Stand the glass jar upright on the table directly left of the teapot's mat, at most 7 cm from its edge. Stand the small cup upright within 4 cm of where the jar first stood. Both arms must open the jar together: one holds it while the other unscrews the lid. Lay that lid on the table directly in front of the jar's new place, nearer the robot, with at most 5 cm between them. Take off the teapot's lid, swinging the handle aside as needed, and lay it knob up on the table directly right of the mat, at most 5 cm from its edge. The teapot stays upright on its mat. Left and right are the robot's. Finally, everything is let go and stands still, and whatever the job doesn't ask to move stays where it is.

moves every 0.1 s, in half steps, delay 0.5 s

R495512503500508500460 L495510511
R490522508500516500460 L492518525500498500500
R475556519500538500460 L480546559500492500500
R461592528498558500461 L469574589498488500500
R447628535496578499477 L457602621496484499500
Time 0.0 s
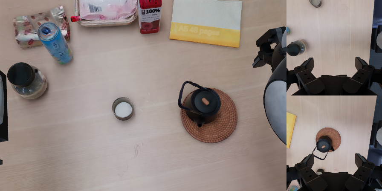C572 R558631295499600500521501402085e583547179 L439630274500600499517499401085e460545158

R443652540494588501487 L448620642492482498500
R442662544494594501500 L443628655490480498500
R444664544493598503500 L441630661490480498500
R454658536493594503500 L441628663492480498500
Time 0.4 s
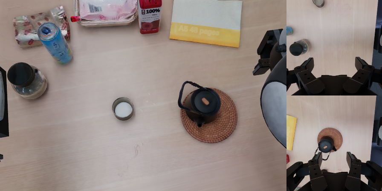C572 R556632297499600502511502401047e582546181 L438631277500600502518502402085e460544162

R463650528493590503500 L441626663494480501500
R477620517493570504500 L448628642496480501500
R488590509495552503500 L453632620496480501500
R494554507495530503500 L465612578496484501500
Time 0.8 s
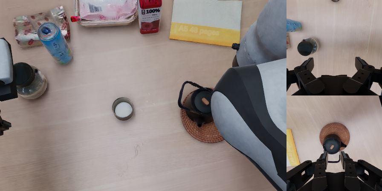C572 R548651302500600503468503405028e575541194 L432646295500600503525503403085e455539184

R499526506498518501500 L475592545496488501500
R499510506500508500500 L482554523498494501500
R496504507 L488522509
R497504505 L490504506
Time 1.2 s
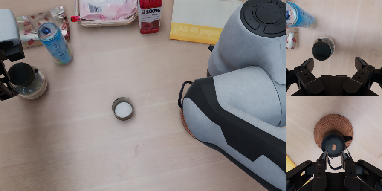C572 R542672306501600501431501428028e570538215 L425666318501600501535501406085e448542216

R497504503 L491496504
R497506503 L491498502
R500506502 L492500498
R500506502 L493502496
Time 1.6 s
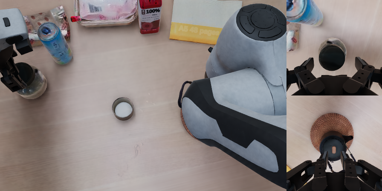C572 R543675306500600500426500432028e569538220 L423677324501600499538499408085e444547229

R500504502 L495502497
R500504502
hold
hold
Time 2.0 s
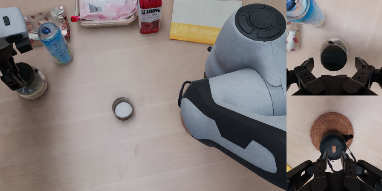C572 R542675307500600500426501433028e569538220 L423677324501600500539500408085e444547229

hold
hold
hold
hold
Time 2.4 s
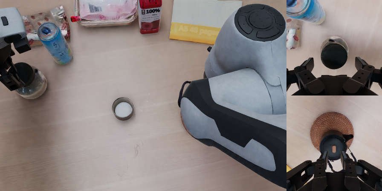C572 R542676307500600500425500433028e569538221 L422677324500600500539500408085e444547229

hold
hold
R502514499 L499514498
R502530499 L496526499
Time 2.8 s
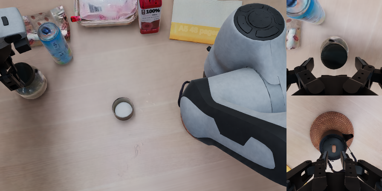C572 R542676307500600500425500433028e569538221 L422677324500600500539500408085e444547229

R502552499 L496542499
R501568494 L496556501
R502566492 L497554503
R502558490 L497548503
R502536490 L497530503
R502518492 L497514503
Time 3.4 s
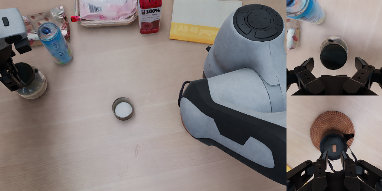C572 R542677308500600501426501433028e569539224 L422678324500600499539499408085e444548231

R503504495 L497504505
R503498497 L499500506
R503498495 L499498506
R503498495 L499498506
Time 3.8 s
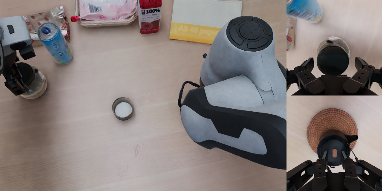C572 R542686307500600500426500433028e569540232 L422686323501600499540498408085e443550234

R503498495 L499500504
R503498495
R503498495
R503498495
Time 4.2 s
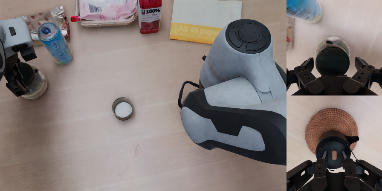C572 R542687307500600500426500433028e569540234 L422686323501600499540499408085e443551235

R503498495
R503498495
R503498495
R503498495
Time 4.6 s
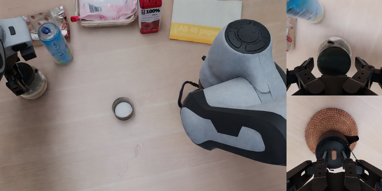C572 R542687307500600500426500433028e569540234 L422686324500600500539500408085e443551235

R503498497
hold
hold
hold
hold
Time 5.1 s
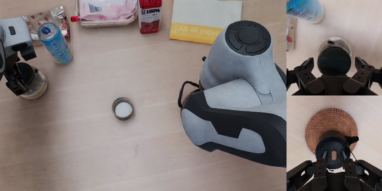C572 R542687307500600500426500433028e569540233 L422686324500600500539500408085e443551235

hold
R499498504500500502472 L500500500500500500460
R499498504500500502472 L500500500500500500460
R500498502500500502475 L500500500500500500460
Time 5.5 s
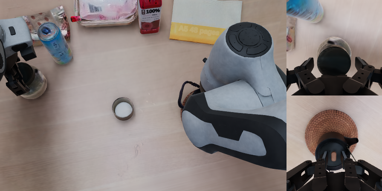C572 R542687306500600500426500433028e569540233 L422686324500600500539500408085e443551235

R500500502500500502490 L500500500500500500460
R498500501500500502489 L500500500500500500460
R498500501500500502489 L500500500500500500460
L500500500500500500460
hold
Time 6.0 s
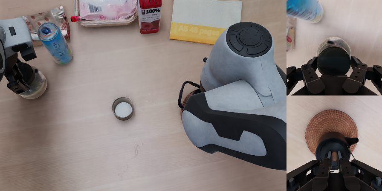C572 R542687306500600500425500433011e569540233 L422686324500600500539500408062e443551235

hold
hold
hold
R498488501 L500486500
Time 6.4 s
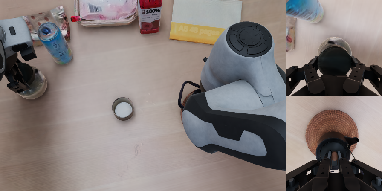C572 R542687306500600500425500433011e569540233 L422686324500600500539500408062e443551235

R500474502 L500472500
R510448502 L509436496
R520424501 L519402490
R573434503 L558388471
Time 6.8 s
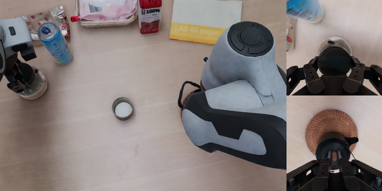C572 R542687306500600500425500434011e569540232 L422686324500600500539500408062e443551235

R622450506 L596386451
R665476508 L636412427
R688496503 L659440408
R661534497 L669462400
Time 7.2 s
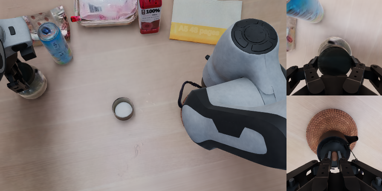C572 R543684307498600501425499433011e569539230 L422685324500600500539500408062e443550234

R627560493495500497490 L668474400498494501460
R571594494495498495490 L664476413500494500460
R531620497497498495490 L662476425504494501460
R507624497495498497490 L663474438504494501490
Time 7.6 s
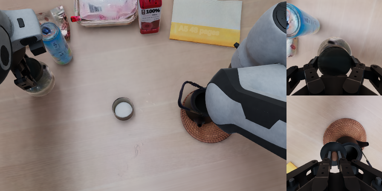C572 R559676310498600502426500433011e571538222 L434674321500600500537500407061e448545224

R499616498 L663474444504494499490
R500594500 L668474451504494499490
R503572507 L668476458505492497490
R504554511 L667478461503492497490
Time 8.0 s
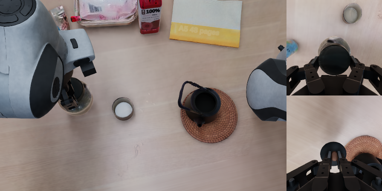C572 R578681310499600502425500434011e575539226 L460673308500600498537498407061e454541215

R503544513 L664478465503492497490
R499532512 L626508478501492496490
R498524510 L590538494500492498490
R498518510 L548558507500492498490
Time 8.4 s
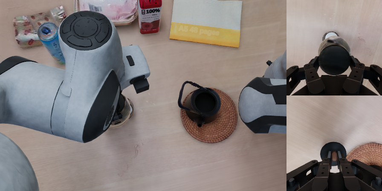C572 R578696308499600500426499433011e577542241 L485673300499600498536499407061e459540210

R498516510 L521568517498494500490
R496516509 L510560519499494498490
R496516507 L508546520498494500490
R497516505 L507528522500494500490
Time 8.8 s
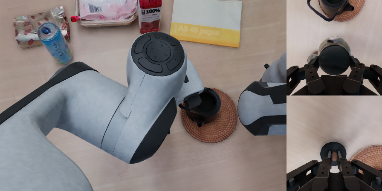C572 R579700309499600500426499433011e579544247 L508672293499600500537501407061e463540210

R497512505 L507518522502494500490
R497508503 L504514517
L505514514
L504514511
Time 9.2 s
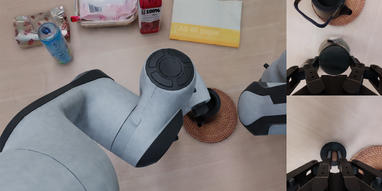C572 R579701309499600500425500433011e579545248 L511684291500600499537499407061e464543218

L504514511
L504514511
L504514511
L504514511
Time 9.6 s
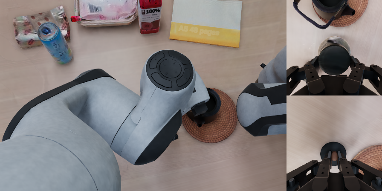C572 R578703310500600499425499434011e579546250 L512684293500600500537500407061e465544220

L504514509
L504514509
L504514507
L503514505
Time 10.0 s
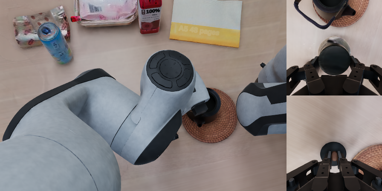C572 R578703310500600499425499434011e579546250 L512684293500600501538501407061e465544220

L503514503
L503514503
L503514503
L503514503
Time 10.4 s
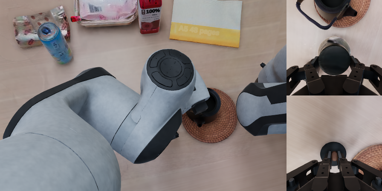C572 R578703310500600499425499434011e579546250 L512684294500600501539501408061e465544221

L503514503
L503514503
L503514503
L503514503
R500496498500498500529 L503508503498498500524
R500494498500498500529 L503500503498498500524
R500492498500498500529 L503500503498498500524
R501490496500498500518 L503498503498498500518
R501478496500498500505 L503476505
R501466496 L503458507
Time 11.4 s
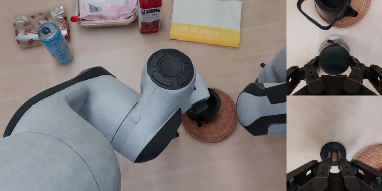C572 R578703310500600499425499434011e579546250 L512684294500600501539501408061e465544221

R499428494 L479432518
R499396494 L451410523500502500500
R490360489 L405434537498506501500
R483338484 L367464549498510501500
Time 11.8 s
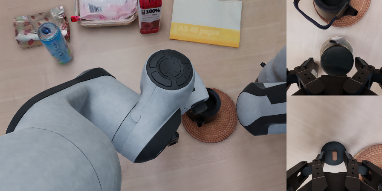C572 R578702310500600500425500434040e579545249 L512686293500600500539500408085e465544222

R471340475501472502500 L371520543498510500500
R456354467503444503500 L392570532496510499500
R439376461501424504500 L434580517497510497500
R428396456501414506500 L467576509497510497500
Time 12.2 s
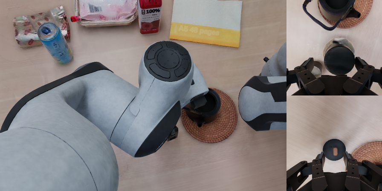C572 R578695311501600499425500434040e577542241 L510682297500600501538500408085e464544221

R435424462499428506500 L491546504499508498500
R448444469498444508500 L499514506
R468470478498466508500 L500490508
R481488485498480508500 L497476512
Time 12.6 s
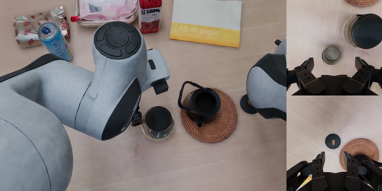C572 R576672310502600500436501423040e574538218 L491684305499600501535501406085e460544223

R488498489496490507500 L497474512
R490502491496494507500 L496478507
R487502493496494507500 L494482499
R487500493496496507500 L494486492
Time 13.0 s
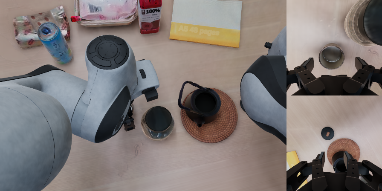C572 R567659305503600501467502406040e573539202 L488695304500600499532499405085e459548231

R489500495498496508500 L495492488
R492500498 L498496489
R496498499 L500500490
L500504490
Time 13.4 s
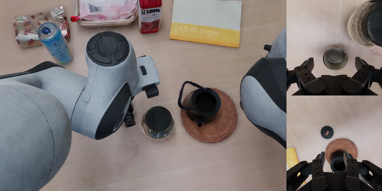C572 R567659305503600501470502405040e573539200 L489693307501600501531501405085e459548231

L500504492
L499502494
hold
hold
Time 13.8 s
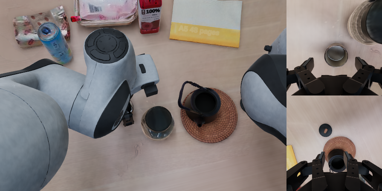C572 R566659304500600500471500404040e574539200 L488691306500600500531500405085e459547229

hold
hold
hold
L502516500
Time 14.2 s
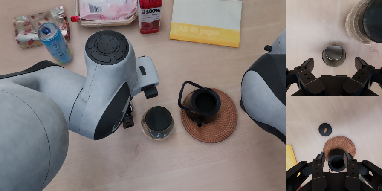C572 R566659304499600500471500404040e574539200 L488692305500600500531500405085e459547229

L502530500
L501552502
L503574505
L502578509
L504574509
L505558512
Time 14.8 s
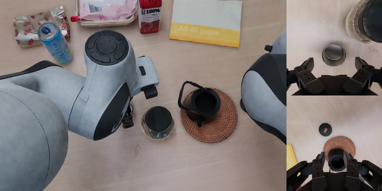C572 R566658304499600500471500404040e574539200 L488692305500600500531500405085e459547230

L507540514
L508526518
L508518520
L508516520
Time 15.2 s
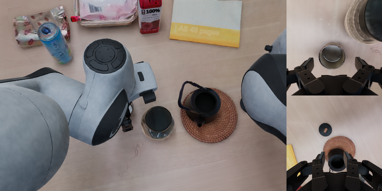C572 R566659304499600500471500404040e574539200 L487698303501600500531500405085e459549233

L508516520
L508516518
L507516514
L504514509
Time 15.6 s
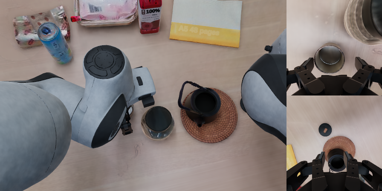C572 R566659304499600500471500404040e574539200 L487701303502600499531499405085e459551236

L501510504
hold
L498496500
L499492498
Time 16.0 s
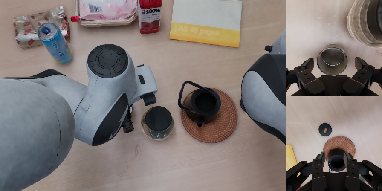C572 R566659304499600500471500404040e574539200 L488702305500600500531500405085e460551237

L499492498
L499492496
L499492496
L499492496
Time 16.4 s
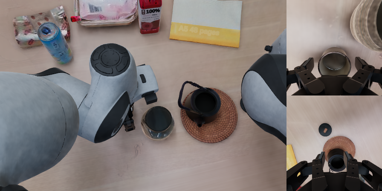C572 R566659304499600500471500404040e574539200 L488704306500600500531500405085e460553239

L499492496
L499492496
L497494495
L497496493
L498498491498500501460
L498500491498500501460
L498500491498500501460
L497500493498500501460
L499500496498500501460
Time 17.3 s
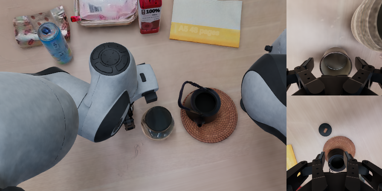C572 R566659304499600500471500404040e574539200 L488703306500600500531500405085e460553239

L500500498498500500460
L500500500500500500460
hold
hold
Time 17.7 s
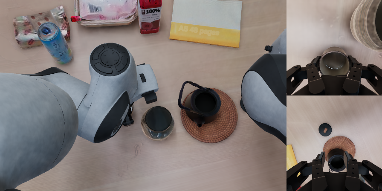C572 R566659304499600500471500404040e574539200 L488703306500600500531500405055e460553238

hold
hold
L500484500
L500468500
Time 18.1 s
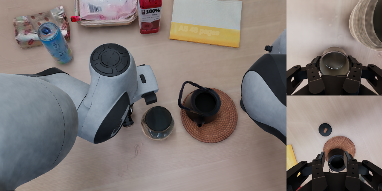C572 R566659304499600500471500404040e574539200 L488703305500600500531500405055e460552237

L478440505
L454416512500504500490
L402428522500508498490
L360448529501514496490
L330476532499518496490
L319498533499520496490
L323508536497520495490
L330510542499520496490
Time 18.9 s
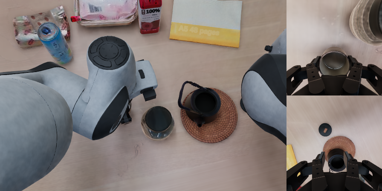C572 R566659304499600500471500404040e574539200 L485696307498600500530500405055e459550234

L336508550499520494490
L338510560499520494490
L352524562497520493490
L364536560497518493490
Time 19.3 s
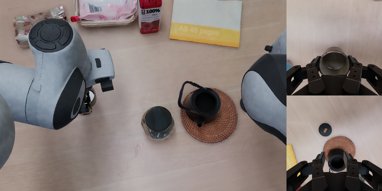C572 R566659304499600500471500404040e574539200 L456691311497600500521501402055e451547229

L414558550497512493490
L458574539500508492490
L491578531499506494490
L503572530501504494490
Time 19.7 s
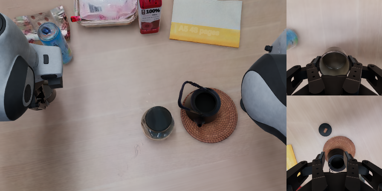C572 R566659304499600500471500404040e574539200 L433689314497600500512501401055e444548230

L501560529503504495490
L499550531505504497490
L497538530505504497490
L495528530504504499490
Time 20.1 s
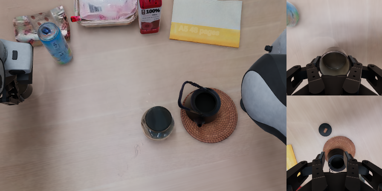C572 R566659304499600500471500404040e574539200 L419693318498600499508499400055e438551235

L494522527
L494520527
L494518525
L494520525
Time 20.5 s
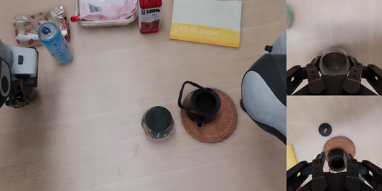C572 R566659304499600500471500404040e574539200 L420700318499600498507498400055e436555239

L495520521
L496518516
L498512510
L499504504
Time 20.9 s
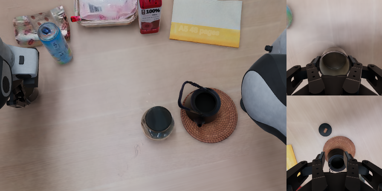C572 R566659304499600500471500404040e574539200 L420701318499600498507498400055e436556240

L500500500
L500500500
hold
hold
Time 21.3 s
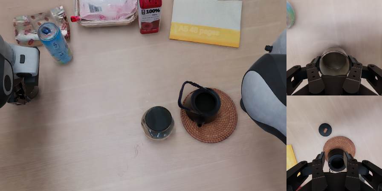C572 R566659304499600500471500404040e574539200 L419703321499600500505500400055e435557242

L501500496
L501500494
L501500494
R500502500500500500540 L501500494500500500530
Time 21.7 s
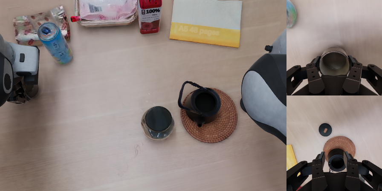C572 R566659304499600500471500404040e574539200 L419703322499600500505500400055e435558243

R500502500500500500540 L501498494500500500530
R500502500500500500540 L501498494500500500530
R500502500498500500530 L501496494500500500522
R500500500498500500518 L501480496500500500509
R500500500498500500505 L501466496
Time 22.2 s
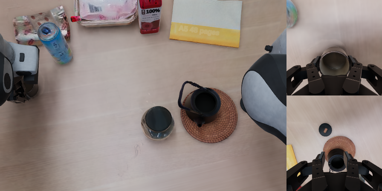C572 R566659304499600500471500404042e574539200 L419703322499600500505500400055e435558243

L506430493
L508394492
R486502497 L547386466503496480500
R472502496 L584388442507490461500
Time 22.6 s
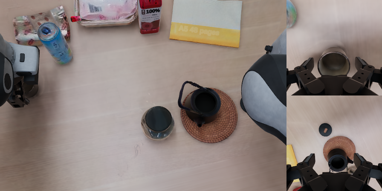C572 R566659304499600500471500404085e574539200 L419703322499600500505500400085e435558243

R435506489 L618414409511488443500
R398508480 L631442381513486437500
R357510472 L638464368511484435500
R333512467 L640474367512484433500
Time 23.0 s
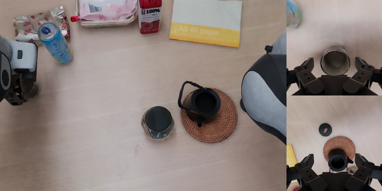C572 R566659304499600500471500404085e574539200 L421696323502600501507501400085e436555239

R323514466 L643478373512484433500
R322516470 L642480379514484433500
R323524477 L641484383514484433500
R322532481 L640488385514484431500
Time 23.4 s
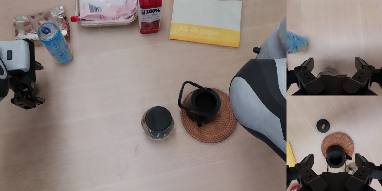C572 R558659303500600500471500404085e573539199 L438687316532594509514505401085e438548229

R353564488 L638498403513484435500
R382594495495500503500 L633510423512486439500
R426598501493500503500 L623530459506492458500
R457588506493500503500 L616546488502496474500
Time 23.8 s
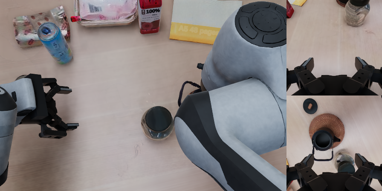C572 R532660296501600501471502404085e571539201 L464686298566571522527504404085e440545223

R475556511 L595544508499500485500
R482528516 L576538518499502494500
R486508517 L545526517
R486500517 L523514514
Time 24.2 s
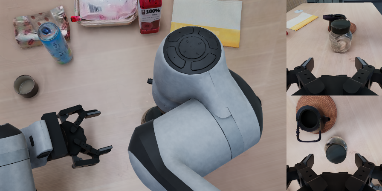C572 R516667293500600502471502404085e568539208 L481686287581550532535502406085e439546224

R487500513 L510506509
R489502512 L505502503
R489504510 L504502501
R490506506 L506502499
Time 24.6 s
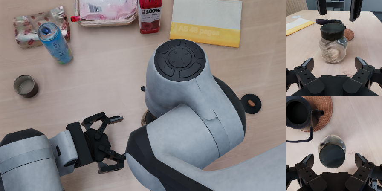C572 R513676292499600499470499405085e565539219 L495693287584542534537500407085e434552234

R493506503 L506500499
R498504501 L504500499
R500502500
hold
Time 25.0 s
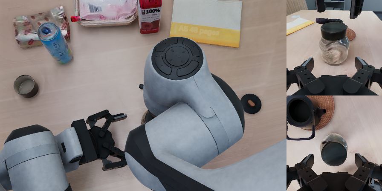C572 R512675294500600501470500404085e565539220 L496693288584542534537500407085e433554236

hold
hold
hold
hold
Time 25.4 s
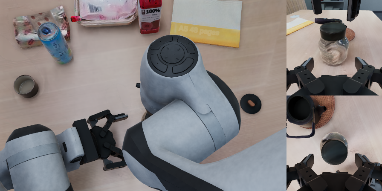C572 R511676294499600499471499404085e564539222 L497693288584543533536500407085e433554236

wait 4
L513508505
L528514513
L551526520
L570536527
R500514498 L568538524
R499532498 L559536520
R497548495 L541528518
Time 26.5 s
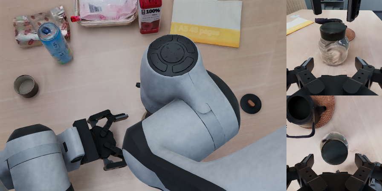C572 R511677294499600499471499404085e564539222 L497694288584543533537500407085e434555238

R496564491 L527522515
R492558490 L514512511
R492546490 L506506508
R492530492 L501502504
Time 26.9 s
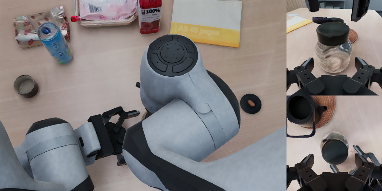C572 R511676294500600500471500404085e564539223 L506697291584543533537499407085e435558242

R493520496
R493514496
R493512496
R495512497
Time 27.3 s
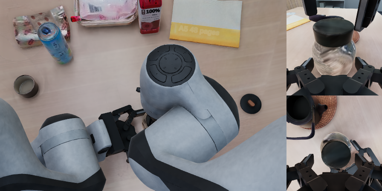C572 R512682294500600501471501404085e564539227 L510700293584543532537498407085e435562247

R494512499
R496508501
R498504501
R497500503
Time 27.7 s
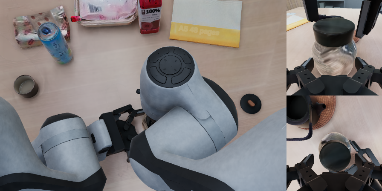C572 R511683294500600501471501404085e563540229 L510700293584543533536499407085e435562247

R497496503
R497496503
hold
hold
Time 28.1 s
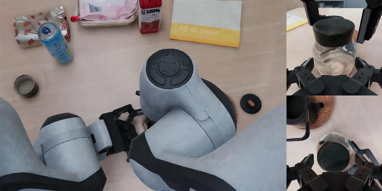C572 R511685293500600500471500404085e563540230 L510700293584543533536500407085e435562247

hold
hold
hold
hold
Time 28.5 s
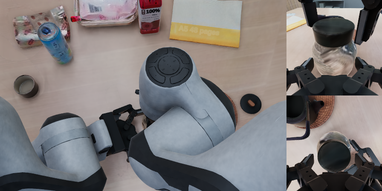C572 R510685294499600500471500404085e563540231 L510700293584543533536500407085e435562247

R505500497500498498460 L500500500499500498460
R507500497500498498460 L500502500499500498460
R507500497500500498460 L500502500499500498460
R507500497498500500460 L500502500498500500460
R506500493498500500460 L499502498498500500460
R506500493498500500460 L499502498498500500460
R506500493498500500460
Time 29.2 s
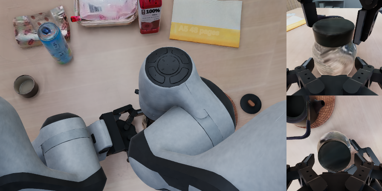C572 R510685294499600500471500404067e563540231 L510700293584543533536500407082e435562247

R506500493
R506500493498488500490
R506500493498474500490
R505500495498444500490
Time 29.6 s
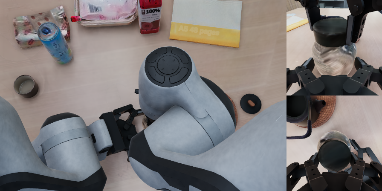C572 R510684294500600501472500404062e563540231 L510700293584543533536500407082e434562247

R505500495498420500490
R505500495498404500490
R505498495498398500490
R507498496500396500490
R507498497500396500490
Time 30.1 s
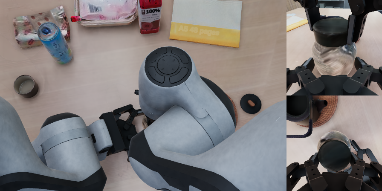C572 R510684294500600500481500402062e563540231 L510700293584542533536500407082e434563247

R506498499500396500490 L499502498
R504498499500396502490 L499502498
R504496501500396502490 L499502498
R503496503501396502490 L499502496
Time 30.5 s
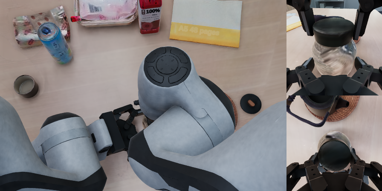C572 R511684294500600500531500405062e563540231 L510700294584542533537499407082e434563248

R501488502501406502490 L499502496
R501480504501416502490 L499502496
R501468504501432502490 L499502494
R499458504503446503490 L501502494
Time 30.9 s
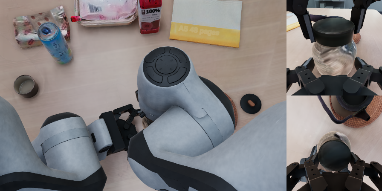C572 R511684293501600499575499434062e563540230 L510700294584542533537499407082e434563248

R499458506503466503490 L501502496
R497464505503480503490 L501502496
R497472505503490503490 L501502496
R497478505503494505490 L501502496
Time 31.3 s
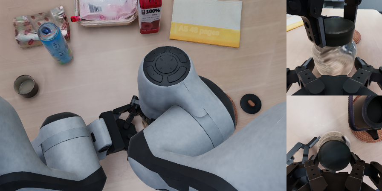C572 R512684293501600498595498469062e563540230 L510700294584542533537499407082e434563248

R497482505503496505490 L501502496
R497484505 L501502496
R497484505 L501502496
R497486505 L501502496
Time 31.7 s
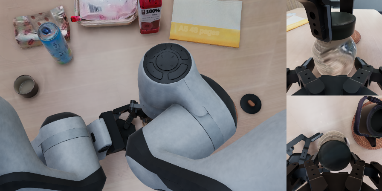C572 R512681293502600499599498487062e563540227 L510700294584542533537499407082e434563248

R497490505 L501502496
R497496503 L501502496
R499504498 L501502496
R501510494 L501502496
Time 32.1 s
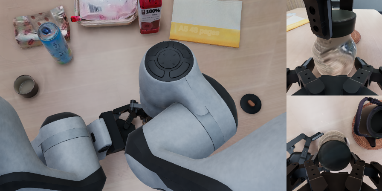C572 R512680293501600498599499488062e564539226 L510700294584542533537499407082e434563248

R501510494 L501502496
R501510496 L501502496
R499508498 L501502496
R498506500 L501502496
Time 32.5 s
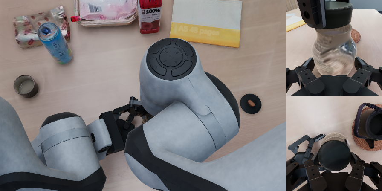C572 R511678294500600501599500489062e564539224 L510700294584542533536500407082e434563248

R498506500 L501502496
R496504499 L501502496
R496504501 L501502496
R496504501 L499502496500500500514
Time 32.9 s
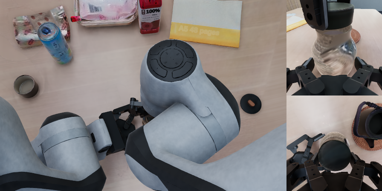C572 R512678294500600500599500489062e564539224 L510700294584542533536500407082e434563248

R498504501 L499502496
R498488500 L499502496
R499472498 L499500496
R507466463 L493486503
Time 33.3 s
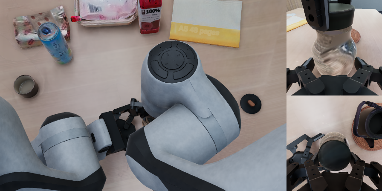C572 R512679294500600500599500489062e564539224 L510700294584542533536500407082e434563248

R517464428 L484474507
R533472387 L459458499
R548480357503500495490 L436444491
R552504377506500493490 L402414479503496495500
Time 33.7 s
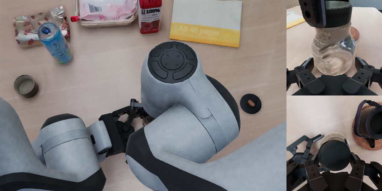C572 R512679293500600500599500488062e564539224 L510702292584544532536499407085e434563248

R549524405506498493490 L375386471503494495500
R539546448505500495490 L361364463503494497500
R526564477505504497490 L358352458502494500500
R512574493502506499490 L388370461501494502500
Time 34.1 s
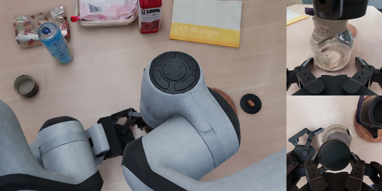C572 R511678284497600497599502488062e566539218 L508703290584544530534499406085e433563247

R505584497 L419392469501494502500
R500586500 L458424478
R500584502 L484450488
R498572501 L497466495
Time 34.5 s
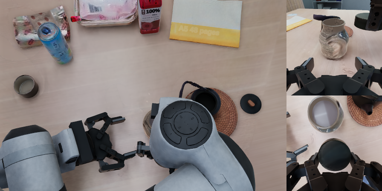C572 R517683270499600500600501491062e568539209 L489692285586541530534498406085e433553234

R494560501496504501490 L498474501
R491544504 L499474504
R491534510 L499474506
R493528513 L497476505
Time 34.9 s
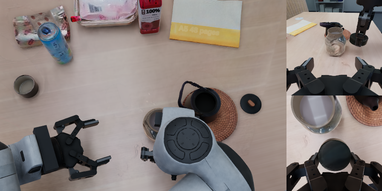C572 R518694270500600502600500490062e563539222 L479682281584543532536500407085e439544220

R489524510 L493480504
R490516508 L494486501
R490510506 L499494498
R490504508 L503500497
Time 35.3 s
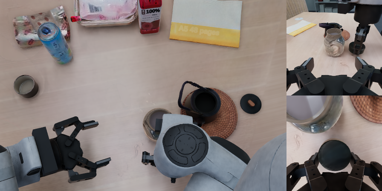C572 R518701268500600500599500490062e560542235 L479681280585543532536499407085e440543219

R492502508 L505502497
R494500509 L504504499
R494500509 L501504502
R496500507 L499504504
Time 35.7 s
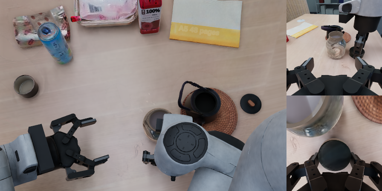C572 R518705269499600499599501489062e559544241 L478678281584542533537500407085e442542217

R497502505 L499504504
L499504504
L499504504
L499504504
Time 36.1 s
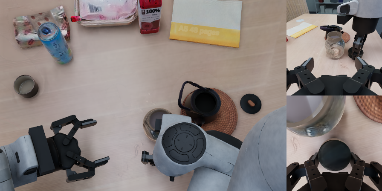C572 R518705269499600500599501489062e558544242 L479678280585542533536499407085e443542216

L499504504
L499504504
L501504504
L501504504
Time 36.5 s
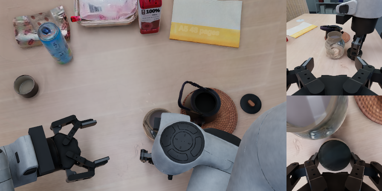C572 R517705270499600500599501488062e558544243 L479678281585542533536499407085e443542216

R502496500500500500524 L501504504
R502496500500500500524 L501502504
R502492500500500500524 L499502504
R500490500500500500516 L499502504
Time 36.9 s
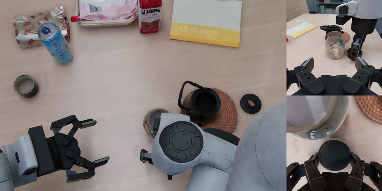C572 R517705270500600500599500488062e558545243 L479678281585542533536499407085e443542216

R501486502 L499502504
R503482505 L499502506
R507474506 L499500504
R510466509
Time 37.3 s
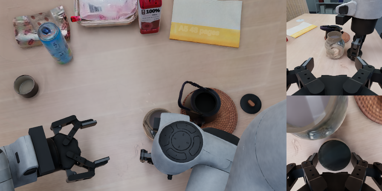C572 R517705270500600500599500489082e558545243 L479678280585542533536499407085e443542216

R513446507
R519430507
R524394504507496497500
R532362505509496496500
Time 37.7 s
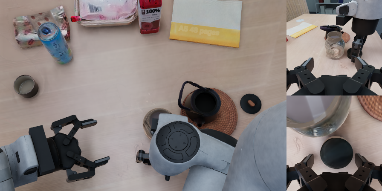C572 R516705269500600499599500487085e558544242 L479678281585542533536499407085e442542216

R550336516511496496500
R562320525515496499500
R593338542514498503500
R618362550511498505500
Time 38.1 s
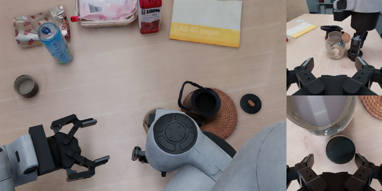C572 R513700269499600495599501486085e560542234 L479678281585542533536499407085e442542217

R630398551507498506500
R634426550505498503500
R612454539
R586472528
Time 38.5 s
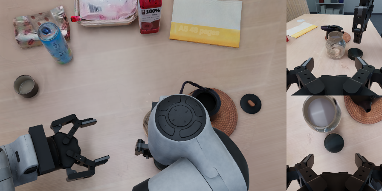C572 R519675272503600497599497488085e569540202 L479678281585542533537499407085e442542217

R555488513
R534496502
R523500497
R519500496
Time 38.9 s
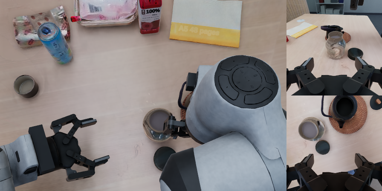C572 R533661280500600499599500487085e576544184 L479678281585542533537500407085e442542217

R519500498
R519500498
R519500498
R517502498
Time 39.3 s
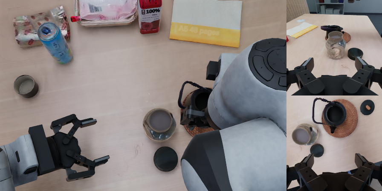C572 R539659282500600499599500486085e576545182 L479678281585542533537500407085e442542217

R511502496
R505500497
hold
R496500501
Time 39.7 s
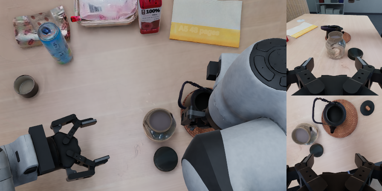C572 R540658282500600499599500488085e576546181 L479678281585542533537500407085e442542217

R496502501
R494502501
R494502501
R494502501
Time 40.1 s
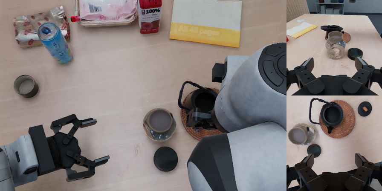C572 R542658282500600500599500488085e576546179 L479678281585542533537499407085e442542217

R494502501
R494502501
R494502501
R496502501
R496502501
R496502501
R496502501
R496502501
R496502501
R496500501
R495498503
R495498503
R495498503
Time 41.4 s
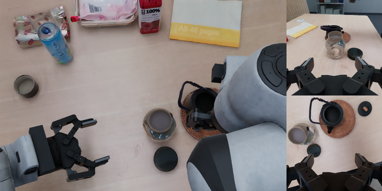C572 R542659282500600500599500488085e576546179 L479678281585542533537499407085e442542217

done
